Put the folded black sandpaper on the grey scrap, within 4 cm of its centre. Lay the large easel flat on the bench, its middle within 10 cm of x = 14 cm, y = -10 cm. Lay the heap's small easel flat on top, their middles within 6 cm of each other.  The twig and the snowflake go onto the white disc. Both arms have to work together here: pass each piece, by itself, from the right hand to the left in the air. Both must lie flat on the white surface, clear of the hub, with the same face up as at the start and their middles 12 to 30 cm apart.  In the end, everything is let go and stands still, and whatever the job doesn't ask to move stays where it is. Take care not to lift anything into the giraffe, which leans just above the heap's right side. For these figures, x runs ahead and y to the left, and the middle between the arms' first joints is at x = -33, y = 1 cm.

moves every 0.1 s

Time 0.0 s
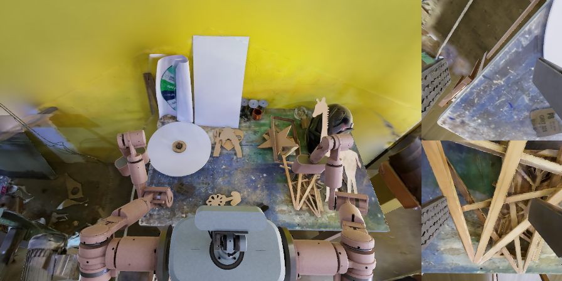C557 R616787373499600499600501497082e635753328 L408788381498600501577501564082e431756336

R483490506508496499460 L527501505502508500460
R465481510517491498460 L553501511503515501460
R464493511515490498481 L567502512504519500467
R471508509511493499494e538482496 L567502511504519500480
R486509504505496499500e539480498 L567502508505519499491e508509490
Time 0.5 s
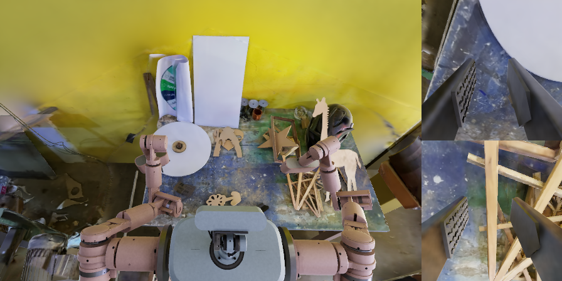C557 R603785378501598520600498507042e639751328 L435789384500600507591497541029e441757331

R502503498500496498500e516490500 L566503506506520499500
L564503502507520499500
R498501499 L565503500507520499500
R497501499 L566502496508521498500e499508493
R498501499e508493500 L566502494508520496500
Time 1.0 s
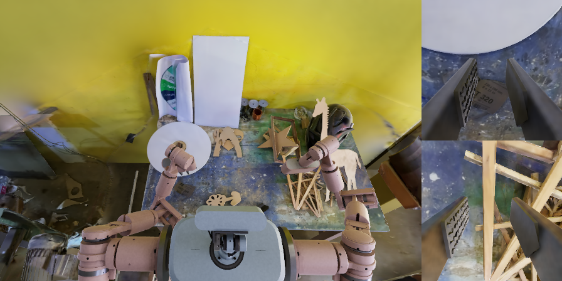C557 R603785378501598520600497508042e643748328 L469791383509598518599490505027e443762326

Re511491501 L564503490509520495500
L563503487509520495500e498510489
L564503483509520493500e494510491
L561503481510520492500
L560503476509520491500
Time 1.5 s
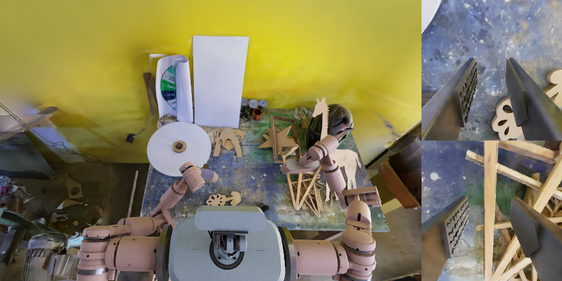C557 R603785378501598520600497509042e645747328 L502792374530592527592480467027e442767319

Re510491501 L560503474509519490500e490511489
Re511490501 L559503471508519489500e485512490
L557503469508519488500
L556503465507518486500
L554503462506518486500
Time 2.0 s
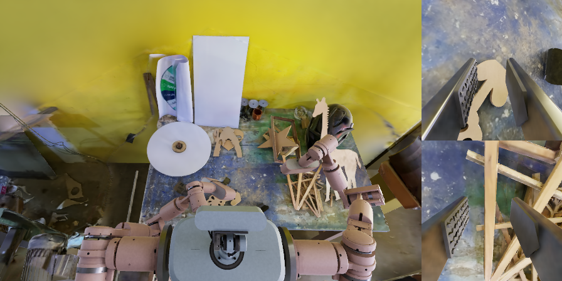C557 R603785378501598520600497509042e647744328 L532792357559577523568467435027e437774311

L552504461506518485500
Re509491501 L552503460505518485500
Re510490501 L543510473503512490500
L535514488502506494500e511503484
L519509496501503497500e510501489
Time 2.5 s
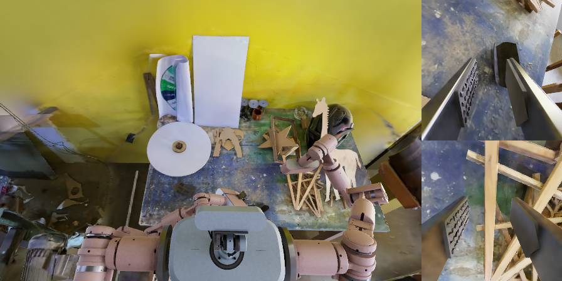C557 R603785378501598520600497509042e649742328 L553797342576564511545461419027e435778303

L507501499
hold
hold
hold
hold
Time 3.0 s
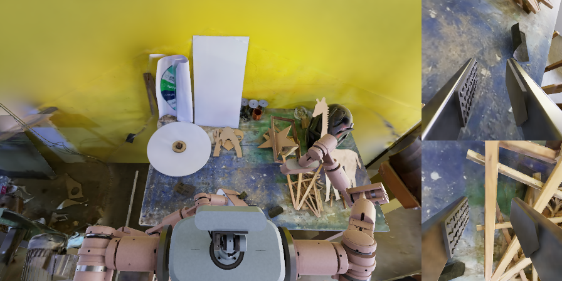C557 R603785378501598520600497509042e650742328 L554797342577563511544460420027e436778302

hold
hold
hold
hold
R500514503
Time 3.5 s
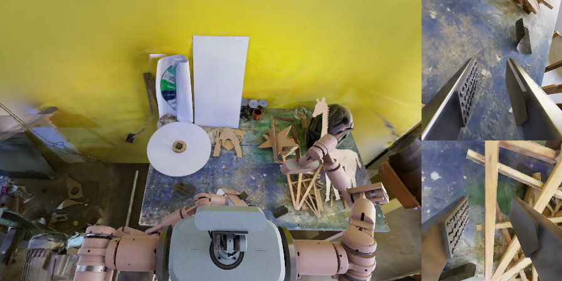C557 R603786379501598520600497509042e650742328 L554797342577563511544460419027e436778302

R501527505499500500500
R501525503
R501517502
R500508501500500500460
R500503499500500499460e503496500
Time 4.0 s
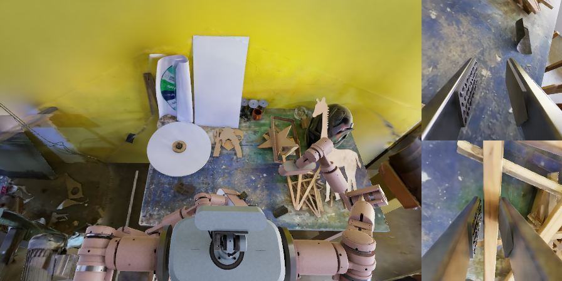C557 R603794380501598519600497509015e650745325 L554797342577563511544460419027e436778302

R500501500500500500484e503495501
R501500500500500500487
R501500500500500500488
R500500500500500500488
R497492499
R495483499
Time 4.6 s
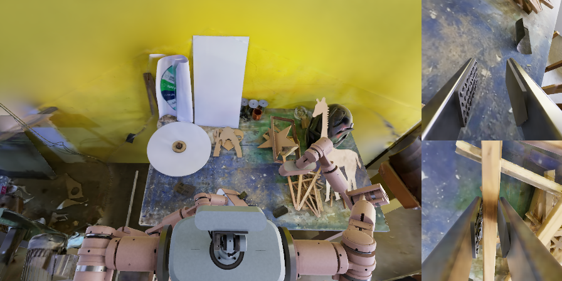C557 R603793380502598518600497508014e650744326 L554797342577563511544460419027e436778302

R484481499
R473482498
R480489498
R493496500e498494505
Re503495502
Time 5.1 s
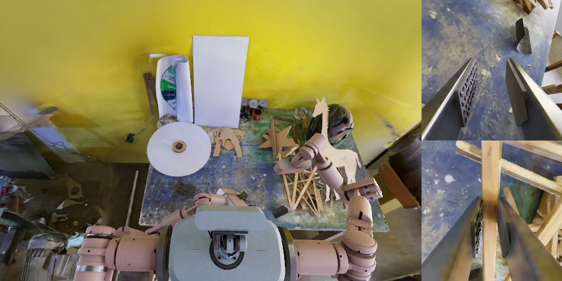C557 R596787379501598519600497509014e644742332 L554797342577563511544460419027e436778302

hold
hold
hold
R473494499498497500490 L482485512501501503500
R446487498497495499490 L465469525502503505500
R430486499497493500490 L456468533503504505500
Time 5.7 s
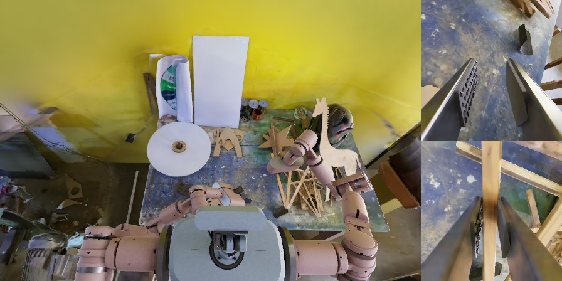C557 R583785379501599516599497513014e633740338 L546789348575566510543464418027e431774312

R429489499497492500490 L450479534503504506500
R429492499497493500490 L446489534503504506500
R429493499497493500490 L444494535503503506500
R431500502497493500490 L439497536504503506500e388414585
R432506504497493500490 L434498537506504507500e409423554
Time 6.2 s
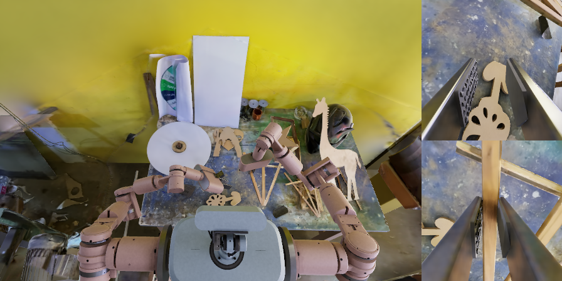C557 R548783381500600509597498524014e604735346 L519784365569572508539471413027e400753341

R449523506497493500490 L432499538505503508500
R465538509497493499490 L438497534504502507500
R486548509497495499490 L440496530503503506500e468491492
R498551507497497499490 L439496530503503505500e473499487
R502535503 L441497526501502505500
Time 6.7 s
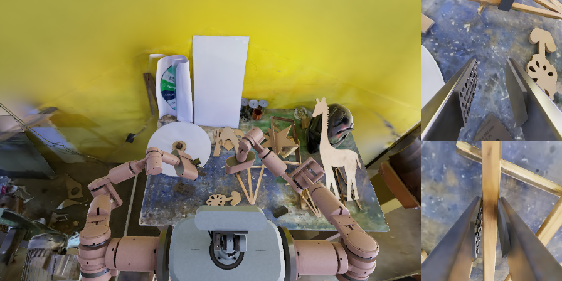C557 R537803385501600505594498534014e592736344 L489783381562578508534482408027e378740344

R502519500 L439497526502502506500
R501508500500500500524 L438496526503502505500e472486490
R500503500500500500524 L437496525503502505500e475489489
R500501500500500500511 L438497523503503505500
L438497523503503505500
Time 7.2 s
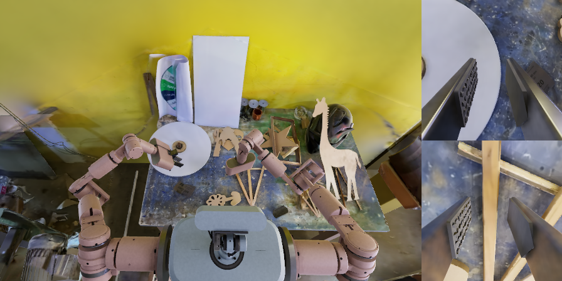C557 R537806386501600505594498533036e593738343 L458781394555583509529492405027e364731340

L437496522503502505500
L437495521503502505500
L436495520503502505500
L437495520503502505500e488490493
L463497512502501503500e495497496
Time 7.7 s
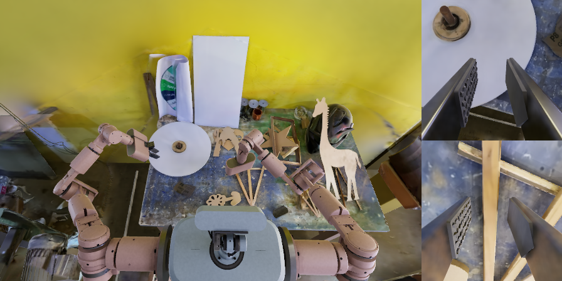C557 R537806386501600505594498533036e593738343 L428779405548587512524500403027e356724336

L490499503
hold
hold
hold
R503485499500500500492
R507471497500500500492
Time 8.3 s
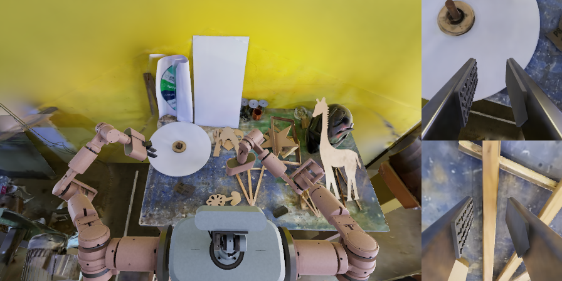C557 R538803385501600504594498534031e595738343 L426779406548587512524500403027e355724336

R523465496501501501500
R539465494500502501500
R552474493500503500500
R554482492
R559491491500503500500
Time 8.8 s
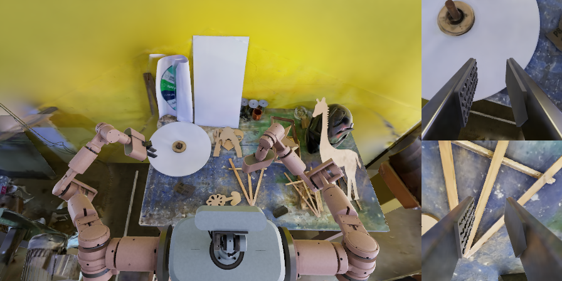C557 R559789380500600505595499531030e613737344 L426779406548587512524500403027e355724336

R561498490500503501500
R562501489500503501500
R563501488500503500500
R563501489500503500500
R562501489500503500500e551503476
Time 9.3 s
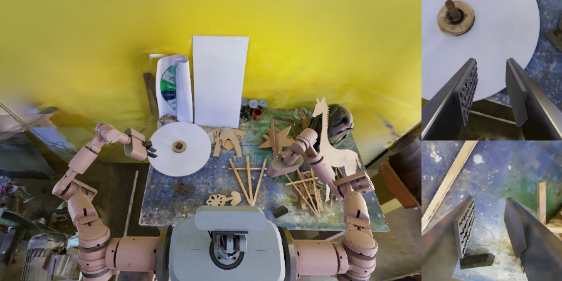C557 R589788374498600505596500527030e640739335 L426779406548587512524500403027e355724336

R562501488500504500500e551499473
R562501488499504500500
R563500488499503500500
R562500488500503500500
R551507490500503500500
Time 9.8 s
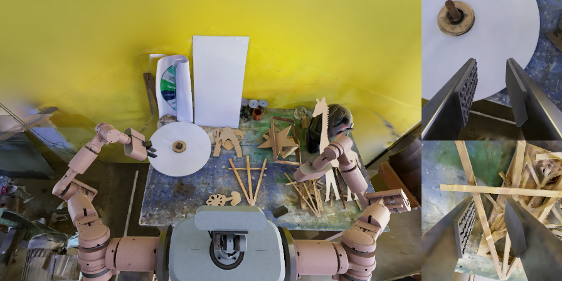C557 R619789367497600505597501522029e664737319 L426779406548587512524500403027e355724336

R539513493
R520509496
R505503497
hold
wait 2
R499512501501501498500
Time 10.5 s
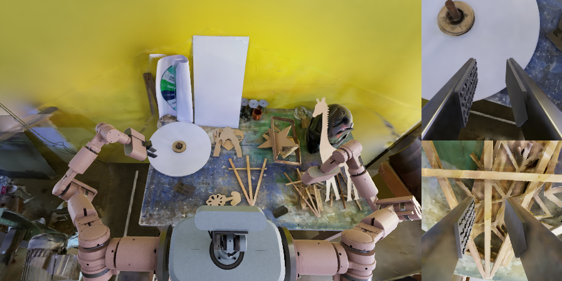C557 R626792365498600505598501521029e670736312 L426779406548587512524500403027e355724336

R497524502502502496500
R497523500
R498517499
R500508500499500500471
R500502500500500500471e502497500
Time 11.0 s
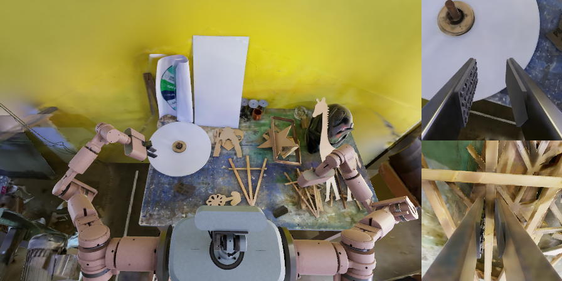C557 R625800366501600506598498520009e668739311 L426779406548587512524500403027e355724336

R500500500500500500493e503496500
R500500500500500500493
R500500501500500500493
R498492500
R495483499
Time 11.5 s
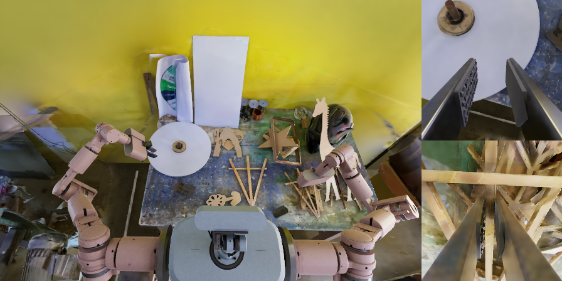C557 R625798365501600506598498520008e668738312 L426779406548587512524500403027e355724336

R484481498
R473483498
R481490499
R493496501e500495504
Re503495500
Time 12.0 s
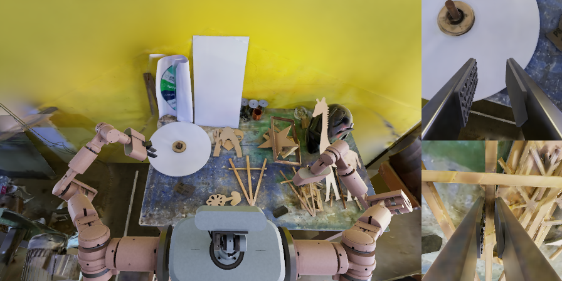C557 R617793365501600506598498520008e664738318 L426779406548587512524500403027e355724336

hold
hold
hold
R474493497500492500493
R449485495499484500493
R434485497499480501493
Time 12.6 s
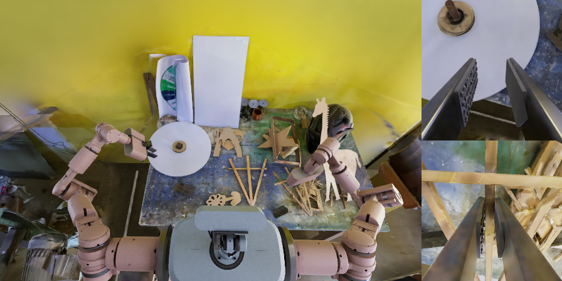C557 R605789364500600505594498534008e656738325 L426779406548587512524500403027e355724336

R433488499500480500493
R433494503500480500493
R434498507500480500493
R436505514500480500493
R437510520499480500493
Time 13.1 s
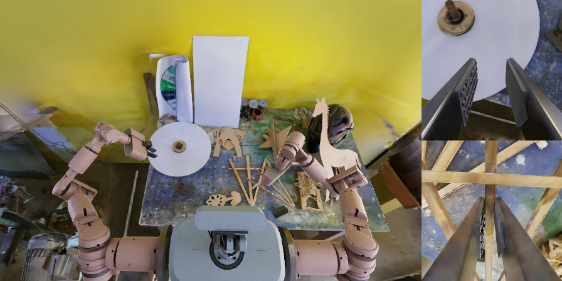C557 R573789369499600503575498566008e630738340 L426779406548587512524500403027e355724336

R441515524499482499493
R443517526500482499493
R458524525500485500493
R472530523500489500493
R488524512500495499493
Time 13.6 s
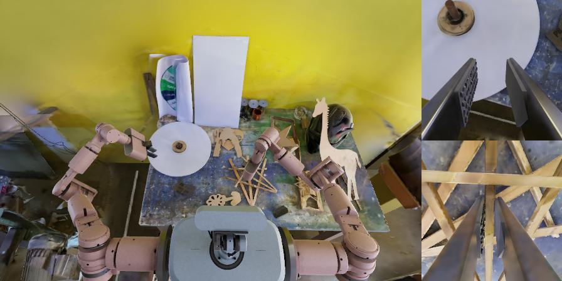C557 R553801382500600503556498583008e611736345 L426779406548587512524500403027e355724336

R496514503
R499506499500500500514
R500503499500500500513
R500501500500500500505
hold
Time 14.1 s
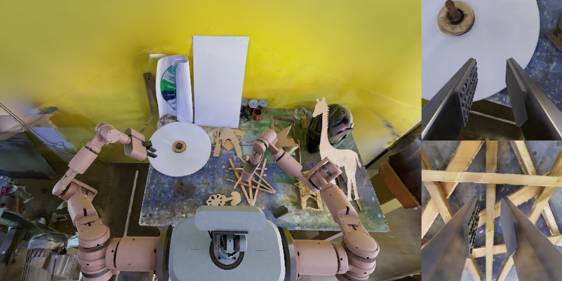C557 R552803382500600503555498583021e611737345 L426779406548587512524500403027e355724336

hold
hold
R504484497501497502506
R507468494502494503506
R526471481504483511500
R542481468506473518500
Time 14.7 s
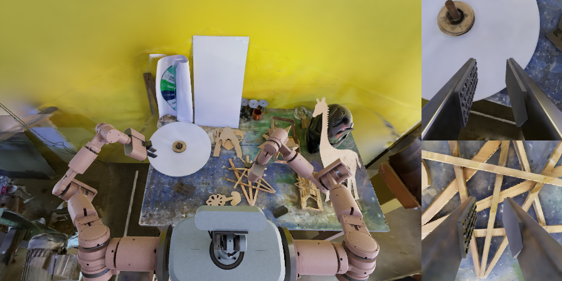C557 R556793376486599507537499593026e625736341 L426779406548587512524500403027e355724336

R557494461505472520500
R557500459503472520500
R559502457501473520500
R558502456501474520500
R558502457501475520500
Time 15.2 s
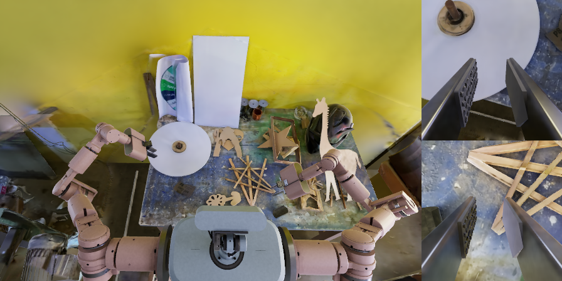C557 R582791353448586495480494598026e670737310 L426779406548587512524500403027e355724336

R558501457500474520500
R536509467499483514500
R512516477498492508500
R501512489499496503500
R500504497
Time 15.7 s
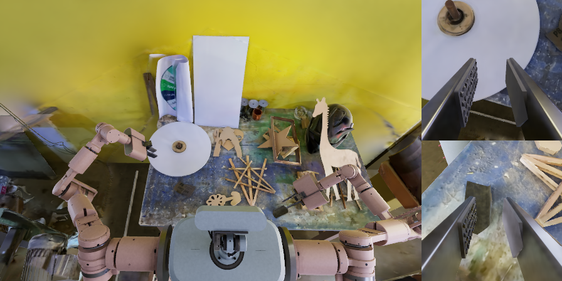C557 R594796340437575482459488590026e680734295 L426779406548587512524500403027e355724336

hold
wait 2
R494506498
R488513496
R485515495500501500500
R485516494
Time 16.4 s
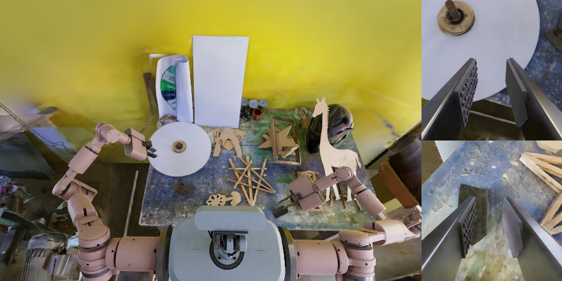C557 R589800340436575483461488591026e678737295 L426779406548587512524500403027e355724336

R488513495
R490511496
R494506498500500500474
R498502499500500500474
R500500500500500500495
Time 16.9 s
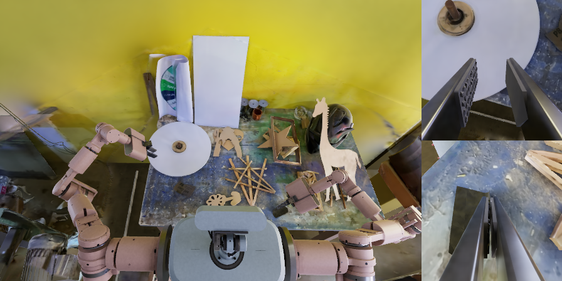C557 R586803339436575482461488591001e676739295 L426779406548587512524500403027e355724336

hold
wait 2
R500482500
R500465500
R500475501
R501493501
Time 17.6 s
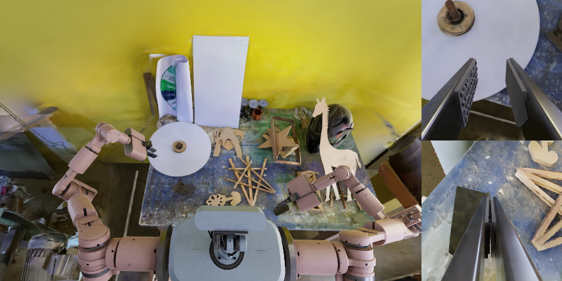C557 R585795339436575483461487591000e677737297 L426779406548587512524500403027e355724336

hold
hold
R479488505
R457476510500502500500
R442481514
R439493514502501501500
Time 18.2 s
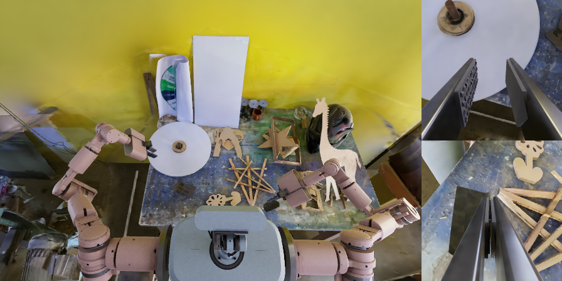C557 R569789343436575484464489593000e668742307 L426779406548587512524500403027e355724336

R436497513
R436498513501501501500
R436498514
R436498513501501501500
R436497513500502501500
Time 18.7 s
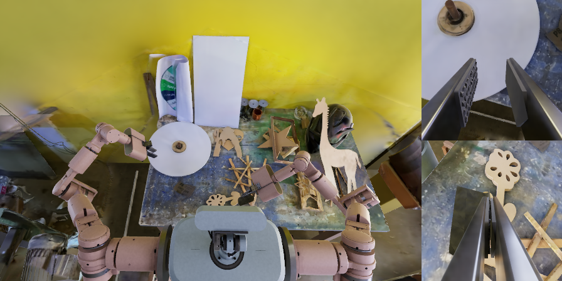C557 R538789351435575487467489594000e644751323 L426779406548587512524500403027e355724336

R436497513
R436497513501501501500
R436497512501502501500
R436498512500502500500
R436498512
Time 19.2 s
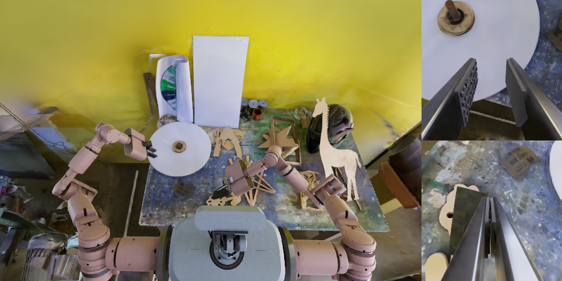C557 R506790359435575489471489595000e615752333 L426779406548587512524500403027e355724336

R436497512500501501500
R436496511500502501500
R436497511500502500500
R436497511501502500500
R438503511
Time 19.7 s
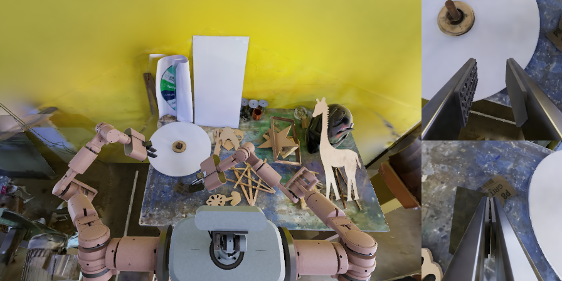C557 R475790368435575492475488596000e587746337 L426779406548587512524500403027e355724336

R441510510500502501500
R461520506
R479527501
R492522499
R497515499
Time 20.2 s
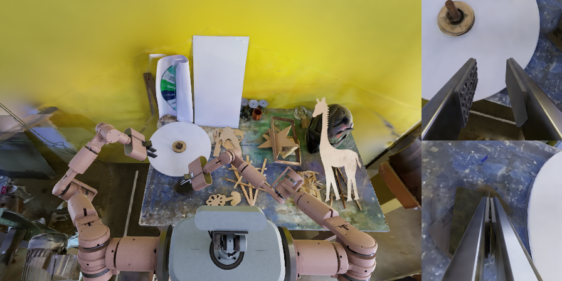C557 R462801371434575494477488597000e572742334 L426779406548587512524500403027e355724336

R499507500500500500526
R499502499500500500526
R500500499500500500511
hold
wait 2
R508487501
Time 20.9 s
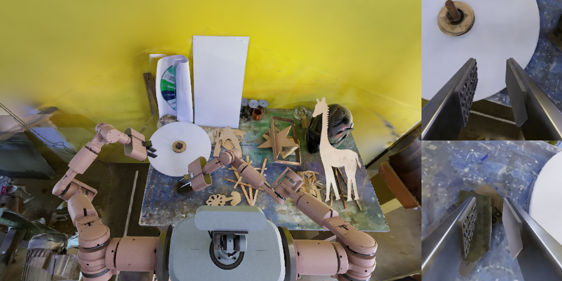C557 R461800371434575494477488597026e573742334 L426779406548587512524500403027e355724336

R516474503
R532473508500511498490
R545478511500521497490
R557485513501527496500
R564489514500532494500
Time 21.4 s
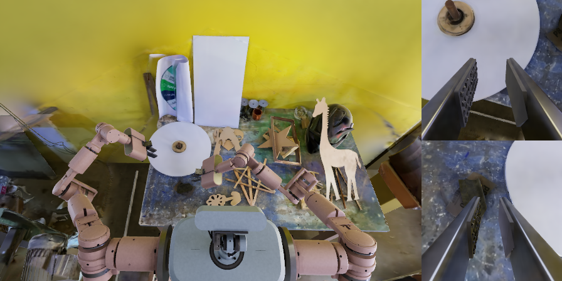C557 R481788374438578513512492599017e591748336 L426779406548587512524500403027e355724336

R566492512500533494500
R566494510500533495500
R566496509499533495500
R566497508498533496500
R566498507497534496500
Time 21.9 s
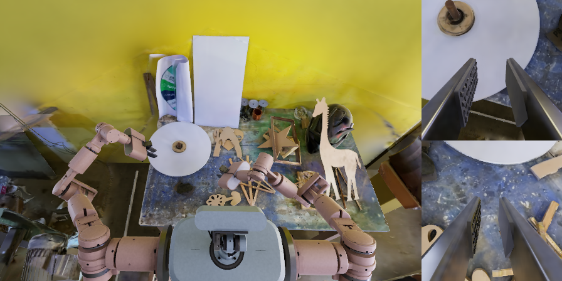C557 R515785378464583542568493573017e604752334 L426779406548587512524500403027e355724336

R566498507496534496500
R565496507496534498500e512494505
R565496506496534499500e527475520
R566496507496533498500
R568495510496533497500
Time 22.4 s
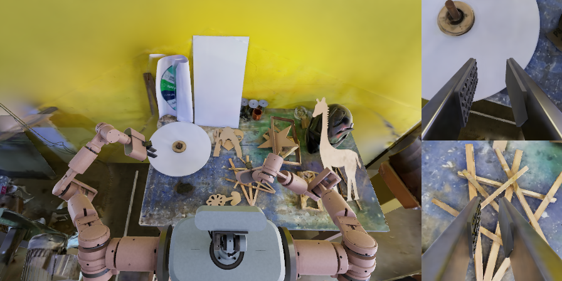C557 R550784380496588547598496517017e614746339 L426779406548587512524500403027e355724336

R567496509496534499500
R565498506495534501500e522493502
R566499505495534502500
R567500505496535502500
R567501505496535502500
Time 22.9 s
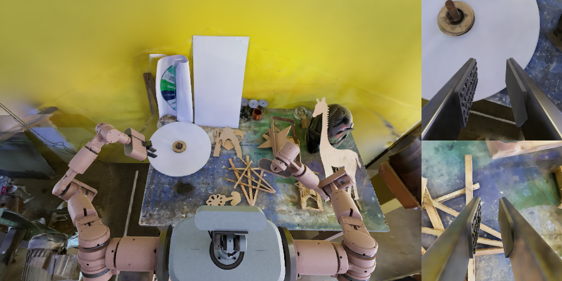C557 R583783382519592534590498456017e625743338 L426779406548587512524500403027e355724336

R566503504496535503500
R566504506497535504500e534492495
R566506508497535504500e536490494
R566508511497535504500
R565509513498536504500
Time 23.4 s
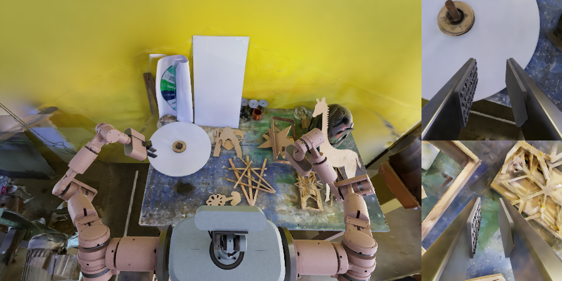C557 R616786385527595513544500410017e639742335 L426779406548587512524500403027e355724336

R552515510499527503500
R539520507499519502500
R520514503499509501500
R506505500
hold
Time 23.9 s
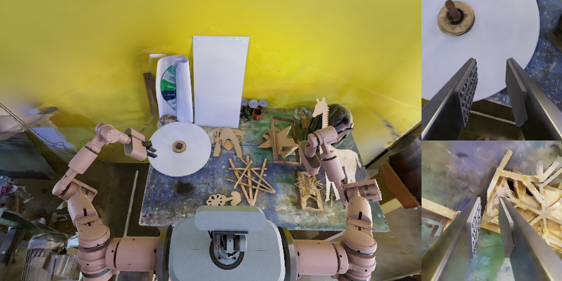C557 R630792387527596506522500402017e644743331 L426779406548587512524500403027e355724336

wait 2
R503513501
R507526502500501501500
R507523500
R505516499
R502508500
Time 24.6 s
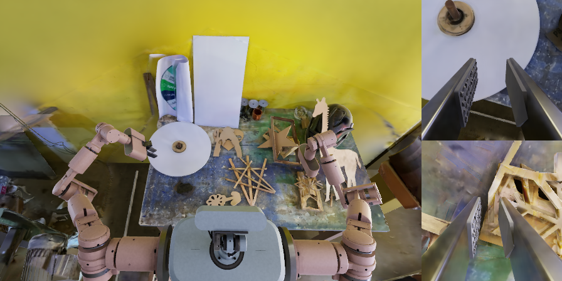C557 R632800388526596506522501402017e645746328 L426779406548587512524500403027e355724336

R501504500
R500501500500500499483
R500500500500500499483
hold
hold
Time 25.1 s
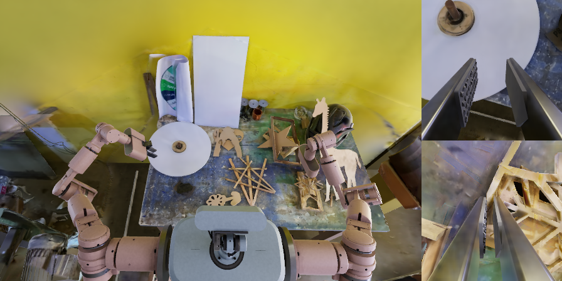C557 R632801388527596506521500402006e645746329 L426779406548587512524500403027e355724336

hold
R495496500
R490493500
R477489500
R467487500
R477491501
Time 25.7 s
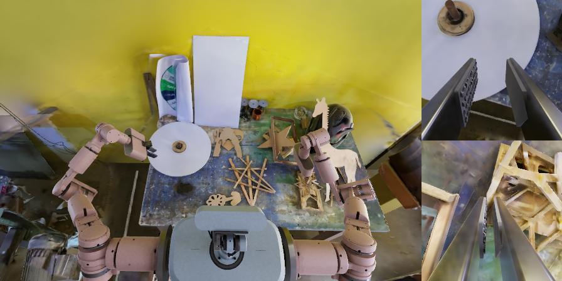C557 R623797388527596505521500402006e640745332 L426779406548587512524500403027e355724336

R492496501
hold
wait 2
R488491500500499500496
R475482500500498500496
R468477501500486501496
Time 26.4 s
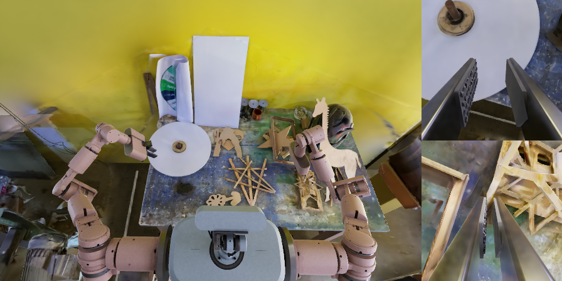C557 R617792388527596507526499403006e636743335 L426779406548587512524500403027e355724336

R467476500500475501496
R467477499501468500496
R466479500501463500496
R464486500501462500496
R462491499501463500496
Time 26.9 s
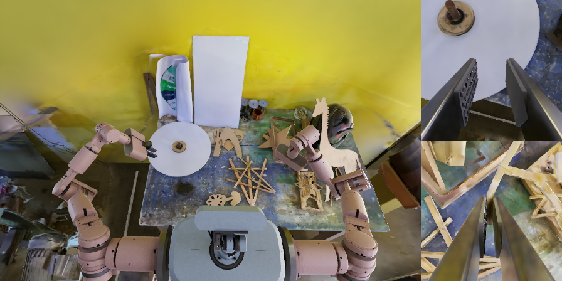C557 R599782388518596521578500437006e634739339 L426779406548587512524500403027e356724336

R460496498500462500496 L522497497500504499500
R459499498500462501496 L543495493500509498500
R459500498501463501496 L554493492500512497500
R459499498501463500496e501490505 L554494492499511497500
R459499498500462500496e500488506 L554493492500511497500
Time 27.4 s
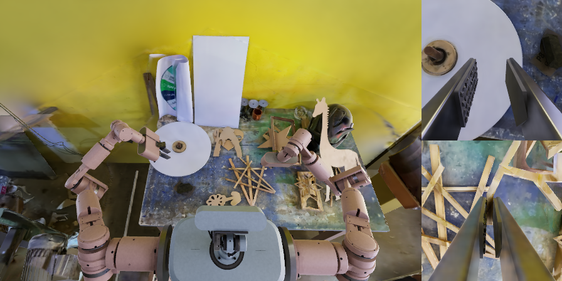C557 R577782388499596528600500504006e634735340 L448777402553585504508499400027e366725344

R460499498500462500496 L554493491500512497500e536511519
R460499498500463501496 L554493491500511497500e540511519
R459499497500463501496 L556493491500511497500
R459499497500463501496 L555494491500511497500
R458500497500463500496 L554493491500511497500
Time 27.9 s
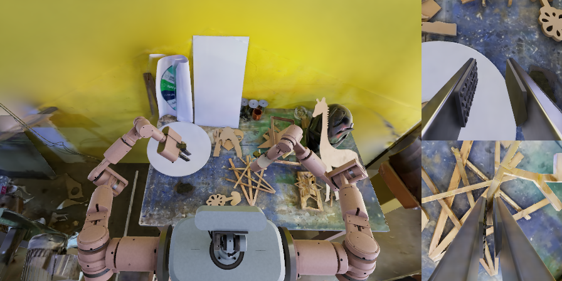C557 R556782387481596520572500569006e629731344 L475774396557582492488499401027e385728352

R458500498500464500496 L554493491500512497500
R458499497499463501496 L554493491500512497500e548500514
R458498497499463501496 L554493491499511497500e551500511
R458498497500463500496 L555493491499510497500
R457499496500463500496 L544502491500507498500
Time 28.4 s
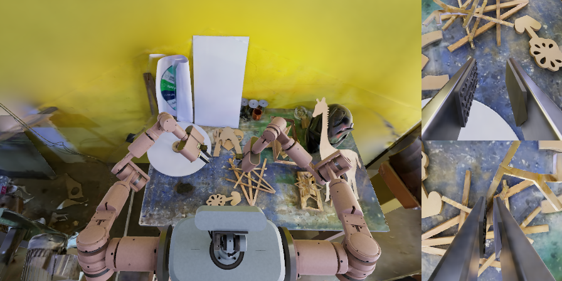C557 R536782387473596503508500600006e615725349 L501771391558579481469499405027e407727358

R457498496499464500496 L533512492500504499500
R474498498499480500496 L516510495
R490498499500496500496 L505503498
hold
hold
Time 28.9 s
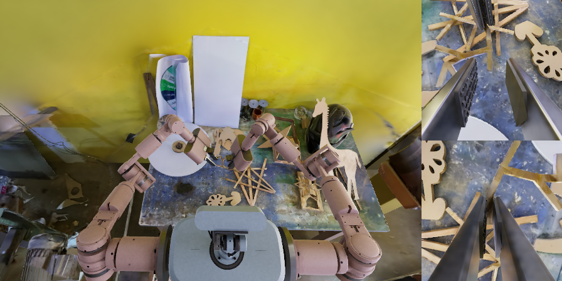C557 R526781386472596495483501599006e603721351 L507774389558579479467499406027e413727358

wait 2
L505506499500500499500
L510511498499501499500
L513513497
L514513497499501499500
L511512496
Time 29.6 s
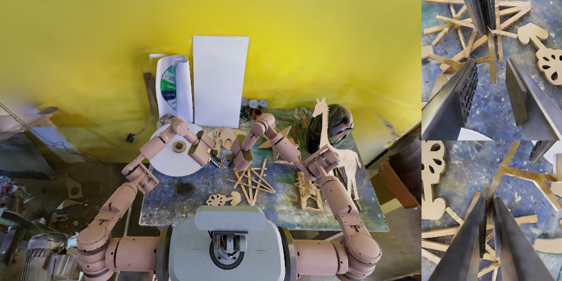C557 R526781386472596495483501599006e603721351 L512779388559578477465499406027e417729357

L509511496
L505506498500500500473
L501502499500500500473
L500501500500500500494
L500501500500500500495
L500500500500500500495
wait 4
R500499500500500500514
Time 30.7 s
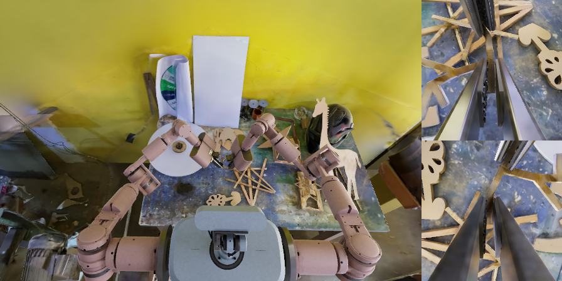C557 R526781386473596495483501599009e603721351 L514781388559577477465499406006e418730356

R500499500500500500511
R501496500
R502493500
R512486499500502500500
R522481497500504501500
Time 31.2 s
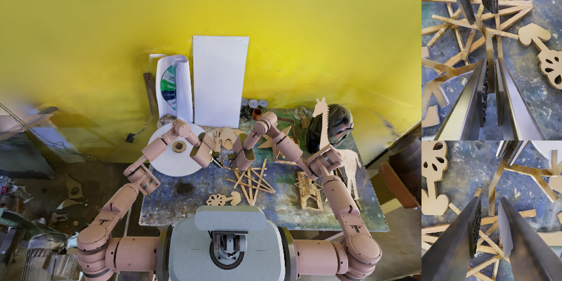C557 R529777385473596496485500599017e608721351 L514781388559577477465499406006e417730356

R540492492500508501500 L480506519500495500495
R556504487500512500500 L460512538500490501495
R563511484500514500500 L450516547500487502495
R562510483500514500500 L451514547500487501495
R561510484500513500500 L452514545500488501495
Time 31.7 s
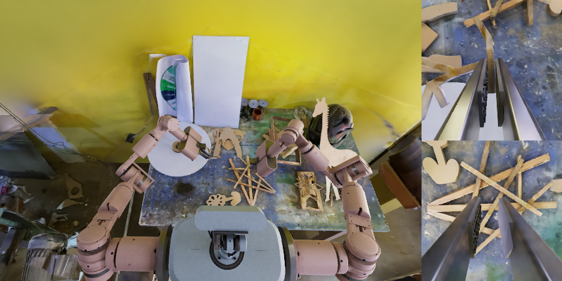C557 R556778377471596503508500600017e635727343 L495788407561578488482498402006e410729357

R563510483500513500500e558515469 L452514546500487502495
R563510483500514500500e557512465 L463522537500489501495
R562511483500515500500 L472530527500492501495
R562510483500514500500 L486520512499496501495
R563510482500514500500 L498505503e504503499
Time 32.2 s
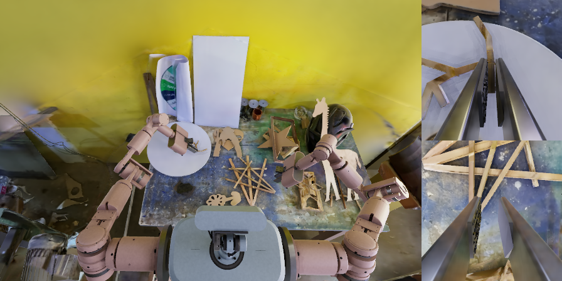C557 R586783368472595510532500595017e663728324 L480799422560580496496498400006e410725358

R563510482500515500500 L502499501e502505498
R563510482500514500500 Le499505498
R566507484500514499500 Le496504498
R566507485500515499500 Le496504498
R564507484500515500500 Le496505498
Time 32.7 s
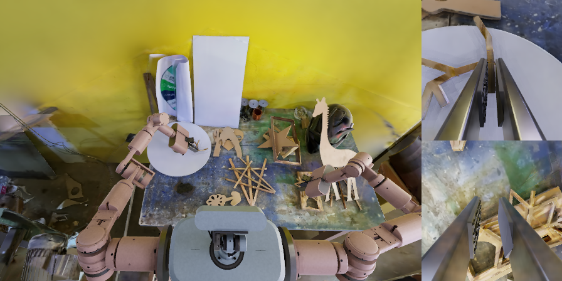C557 R617787358474595517555500584017e687706296 L480798422560580496496498400006e411725358

R563507483500515500500 Le496505498
R547514487500512500500 Le496504498
R530520492500509500500 Le496505498
R513513496499504500500 Le496505498
R505504498 Le495504498
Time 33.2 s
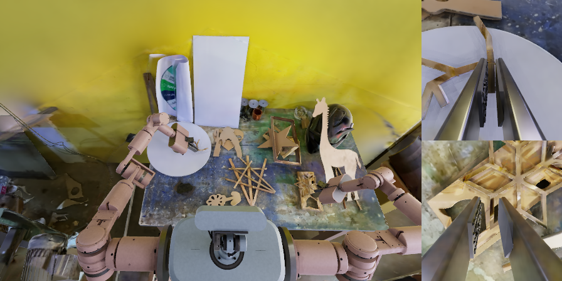C557 R633793353476595520567500575017e692699280 L480798422560580496496498400006e411725358

Le495504498
Le495504498
Le495504498
R498512502 L499507501500500498495e502500500
R496524504501500500500 L499514502499500497495e512490504
R496522502 L500514501
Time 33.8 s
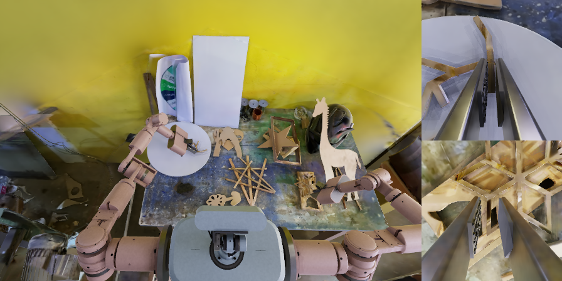C557 R633798354477595521567500575017e691701281 L479803422562579495495498400006e414723359

R497515501 L504508500
R498508501 L502505500500500500514
R498504501 L501502500500500500511
R499501500500500500484 L501499501
R500500500500500500484 L500497501
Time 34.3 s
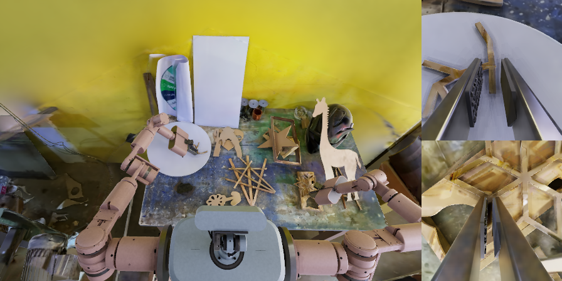C557 R632801355477595521567500575004e691702283 L480804422562578495496498400017e416720360

R495497500 L497483501
R490493500 L494470500
R478489500e497497514 L490467500
R468486500e494494523 L489468500
R477489503 L494480501
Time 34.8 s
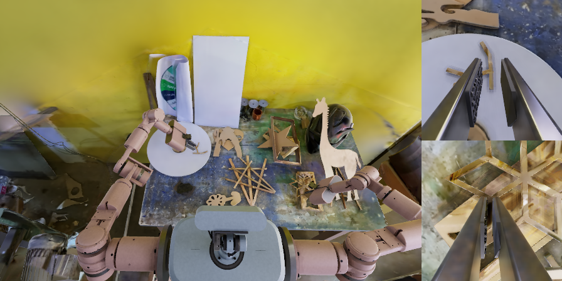C557 R623798354476595521567501574004e690701288 L478790423562578496496498400017e409723359

R492495503 L498494501
hold
hold
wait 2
R488491500
R476482500
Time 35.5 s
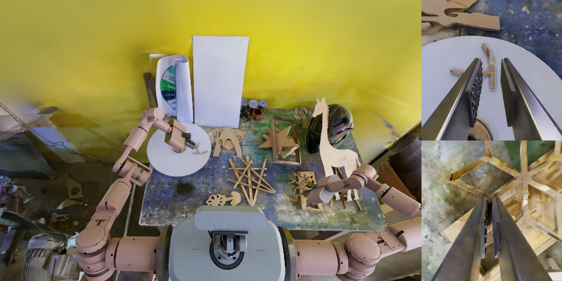C557 R620796354477595520568501573004e689698293 L478788423562578496495498400017e408723359

R466471508501495499497
R461467512502492499497
R453470515502490500497
R449474516501488500497
R444486516500487500497
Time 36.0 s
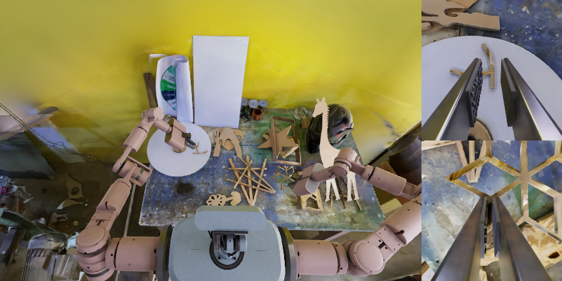C557 R598782361474595518556499583004e679689314 L478788423562578496495498400017e408723359

R441495517500487500497
R440499516500487500497
R439500515500488500497
R439501515500488500497 L510488481501499499500
R439501514500487500497 L520477462501498498500
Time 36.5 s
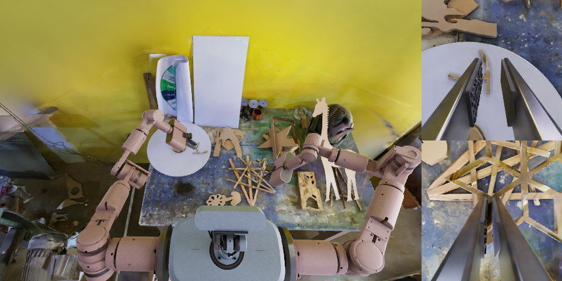C557 R568781371472595513536498593004e657691338 L481784418563577497498498400017e405728356

R439501514500488500497 L522478451502500497500
R439501514500488501497e446518528 L521479452502500497500e491539478
R439501514500488501497e445520524 L521477454501499498500e500532481
R439501514499488500497 L523475455501499498500
R438501514499488500497 L524490468
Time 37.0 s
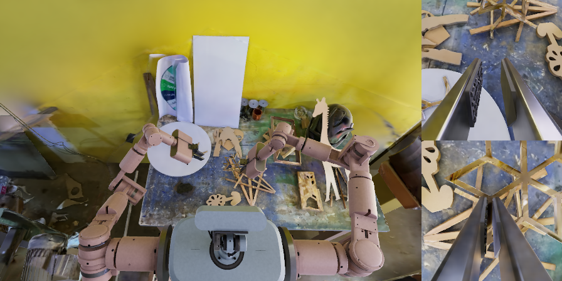C557 R538782381469595506515498599004e631698351 L491773395566575500501499400017e399745347

R438500514499489500497 L524506481501500499500
R463500506500494500497 L514507491
R487500499e488508501 L505502497
Re500507500
hold
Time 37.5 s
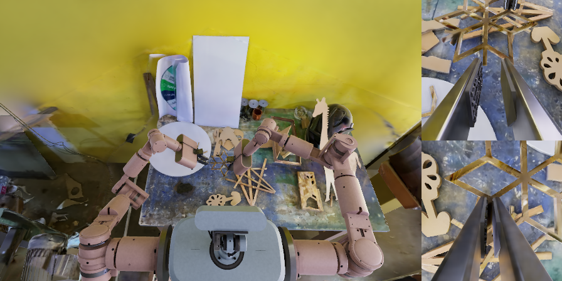C557 R526782384469595504507499600004e616701354 L496775391567575500501499400017e402748345

hold
hold
L506505503501501499500
L512510505
L514512506500502499500
L515512506
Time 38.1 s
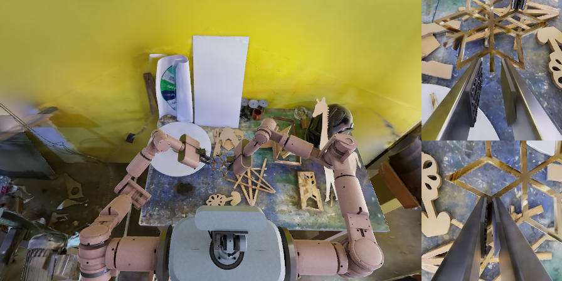C557 R525782383469595504507499600004e616701354 L500779393568574499499500400017e404749345

L513511504
L511510500
L506506499500501499483
L502502499500501499483
hold
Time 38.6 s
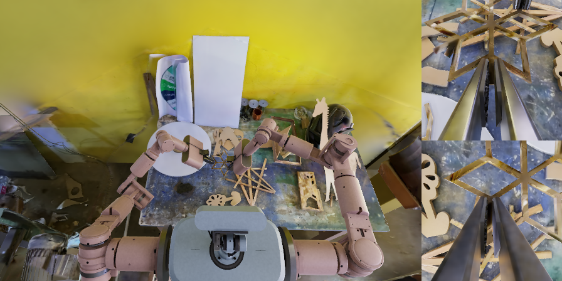C557 R526782384469595504508498600004e616701354 L504781394568573499498500400004e407749345

hold
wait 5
R500500500500500500514
R500499500500500500512
R501496500499501500505
R502493500
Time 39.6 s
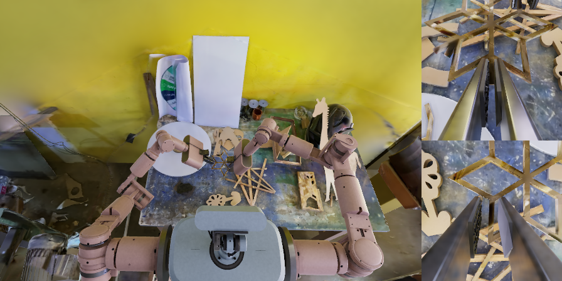C557 R526781383469595503507499600016e617700354 L504781394568573499498501400004e406750345

R509484500
R516477500
R533482502 L475503502500495500497
R546490502 L450506503500491501497
R553494503 L436510504499489502497
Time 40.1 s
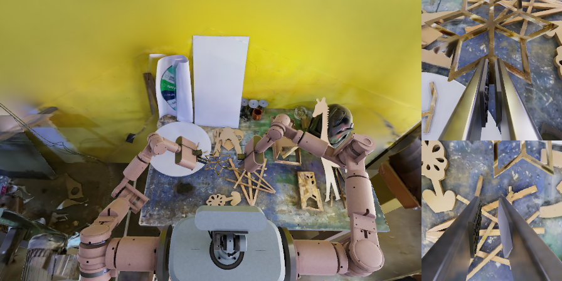C557 R540774383469595503506499600016e629697352 L492782395568573504506500400004e399753341

R553494502e546505486 L437509503499489501497
R532496502e528507491 L437510503499490501497e466513473
R510500501 L437510503499490501497e469512473
L438509503499489501497
L437509502499489501497
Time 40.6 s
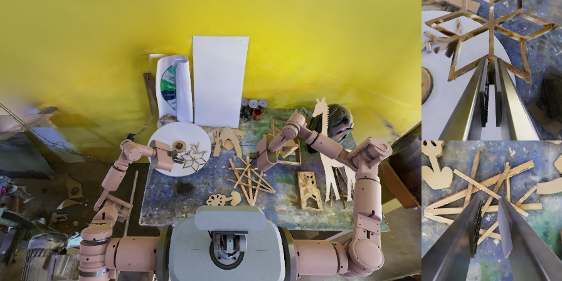C557 R552772383469595503508499600016e639697348 L460787398565574516525499403004e381758329

L438509502499490501497
L438510503499490501497
L452520502499491500497e486509475
L466530501500493500497e497513476
L484520499499496500497
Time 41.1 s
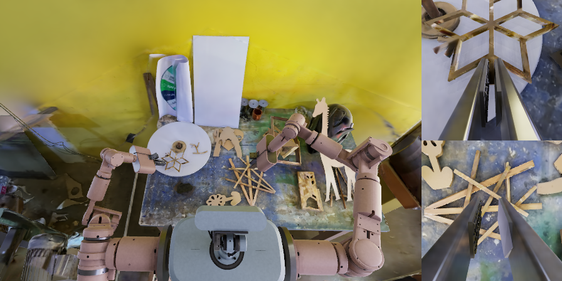C557 R552772383469595503508499600016e639697348 L436796399562575524538498408004e371760317

L495506499
hold
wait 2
L501506502
L501512504501501501497
L500514502
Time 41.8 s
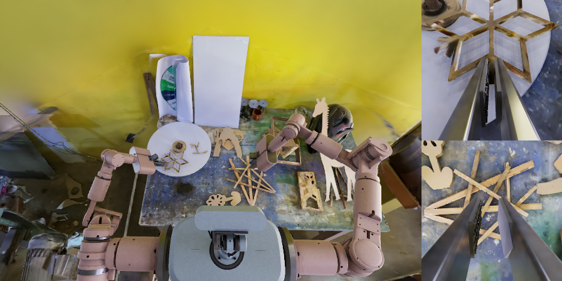C557 R552772383469595503508499600016e639697348 L436799400561575525539499408004e371761316

L500512500
L500507500499500500514
L501503500499500500513
L501500500500500500505
L500498500
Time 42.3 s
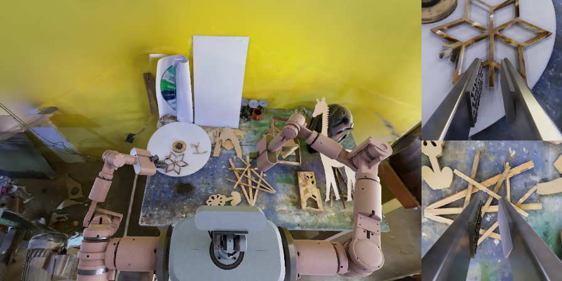C557 R552772383469595503508499600016e639697348 L436801400561575524539499408017e372762316

L498486499
L496474498
L495468498
L494468498e498492509
L495468499e500492510
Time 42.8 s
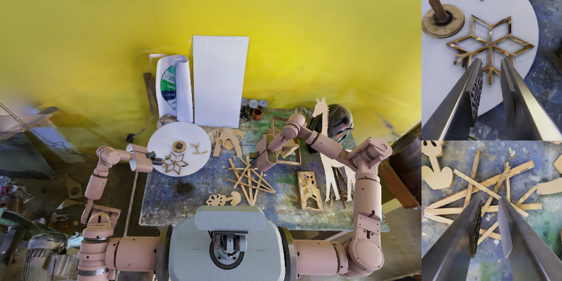C557 R552772383469595503508499600016e639697348 L434788399561576524539498408017e370758319

L495468499
L497480500
L498494501
hold
hold
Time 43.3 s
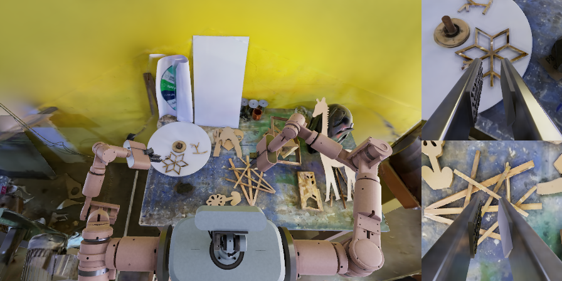C557 R552772383469595503508499600016e639697348 L433781399561575525538499408016e369756321

hold
hold
hold
hold
hold
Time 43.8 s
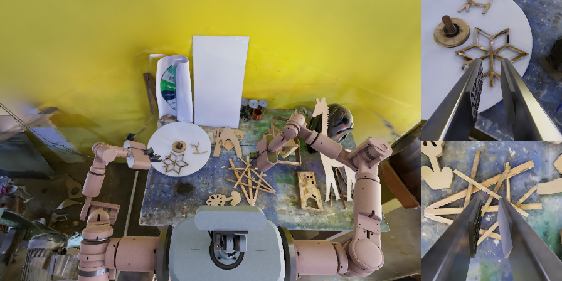C557 R552772383469595503508499600016e639697348 L433781399561575525538499408016e369756321

hold
hold
hold
hold
hold
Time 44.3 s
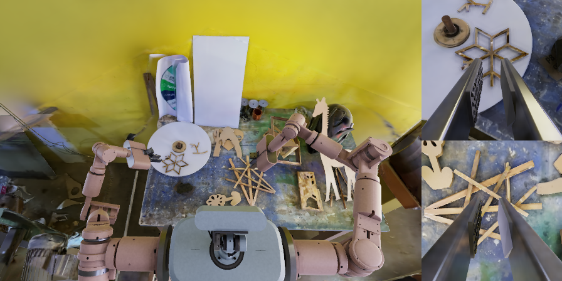C557 R552772383469595503508499600016e639697348 L433781399561575525538499408016e369756321

done
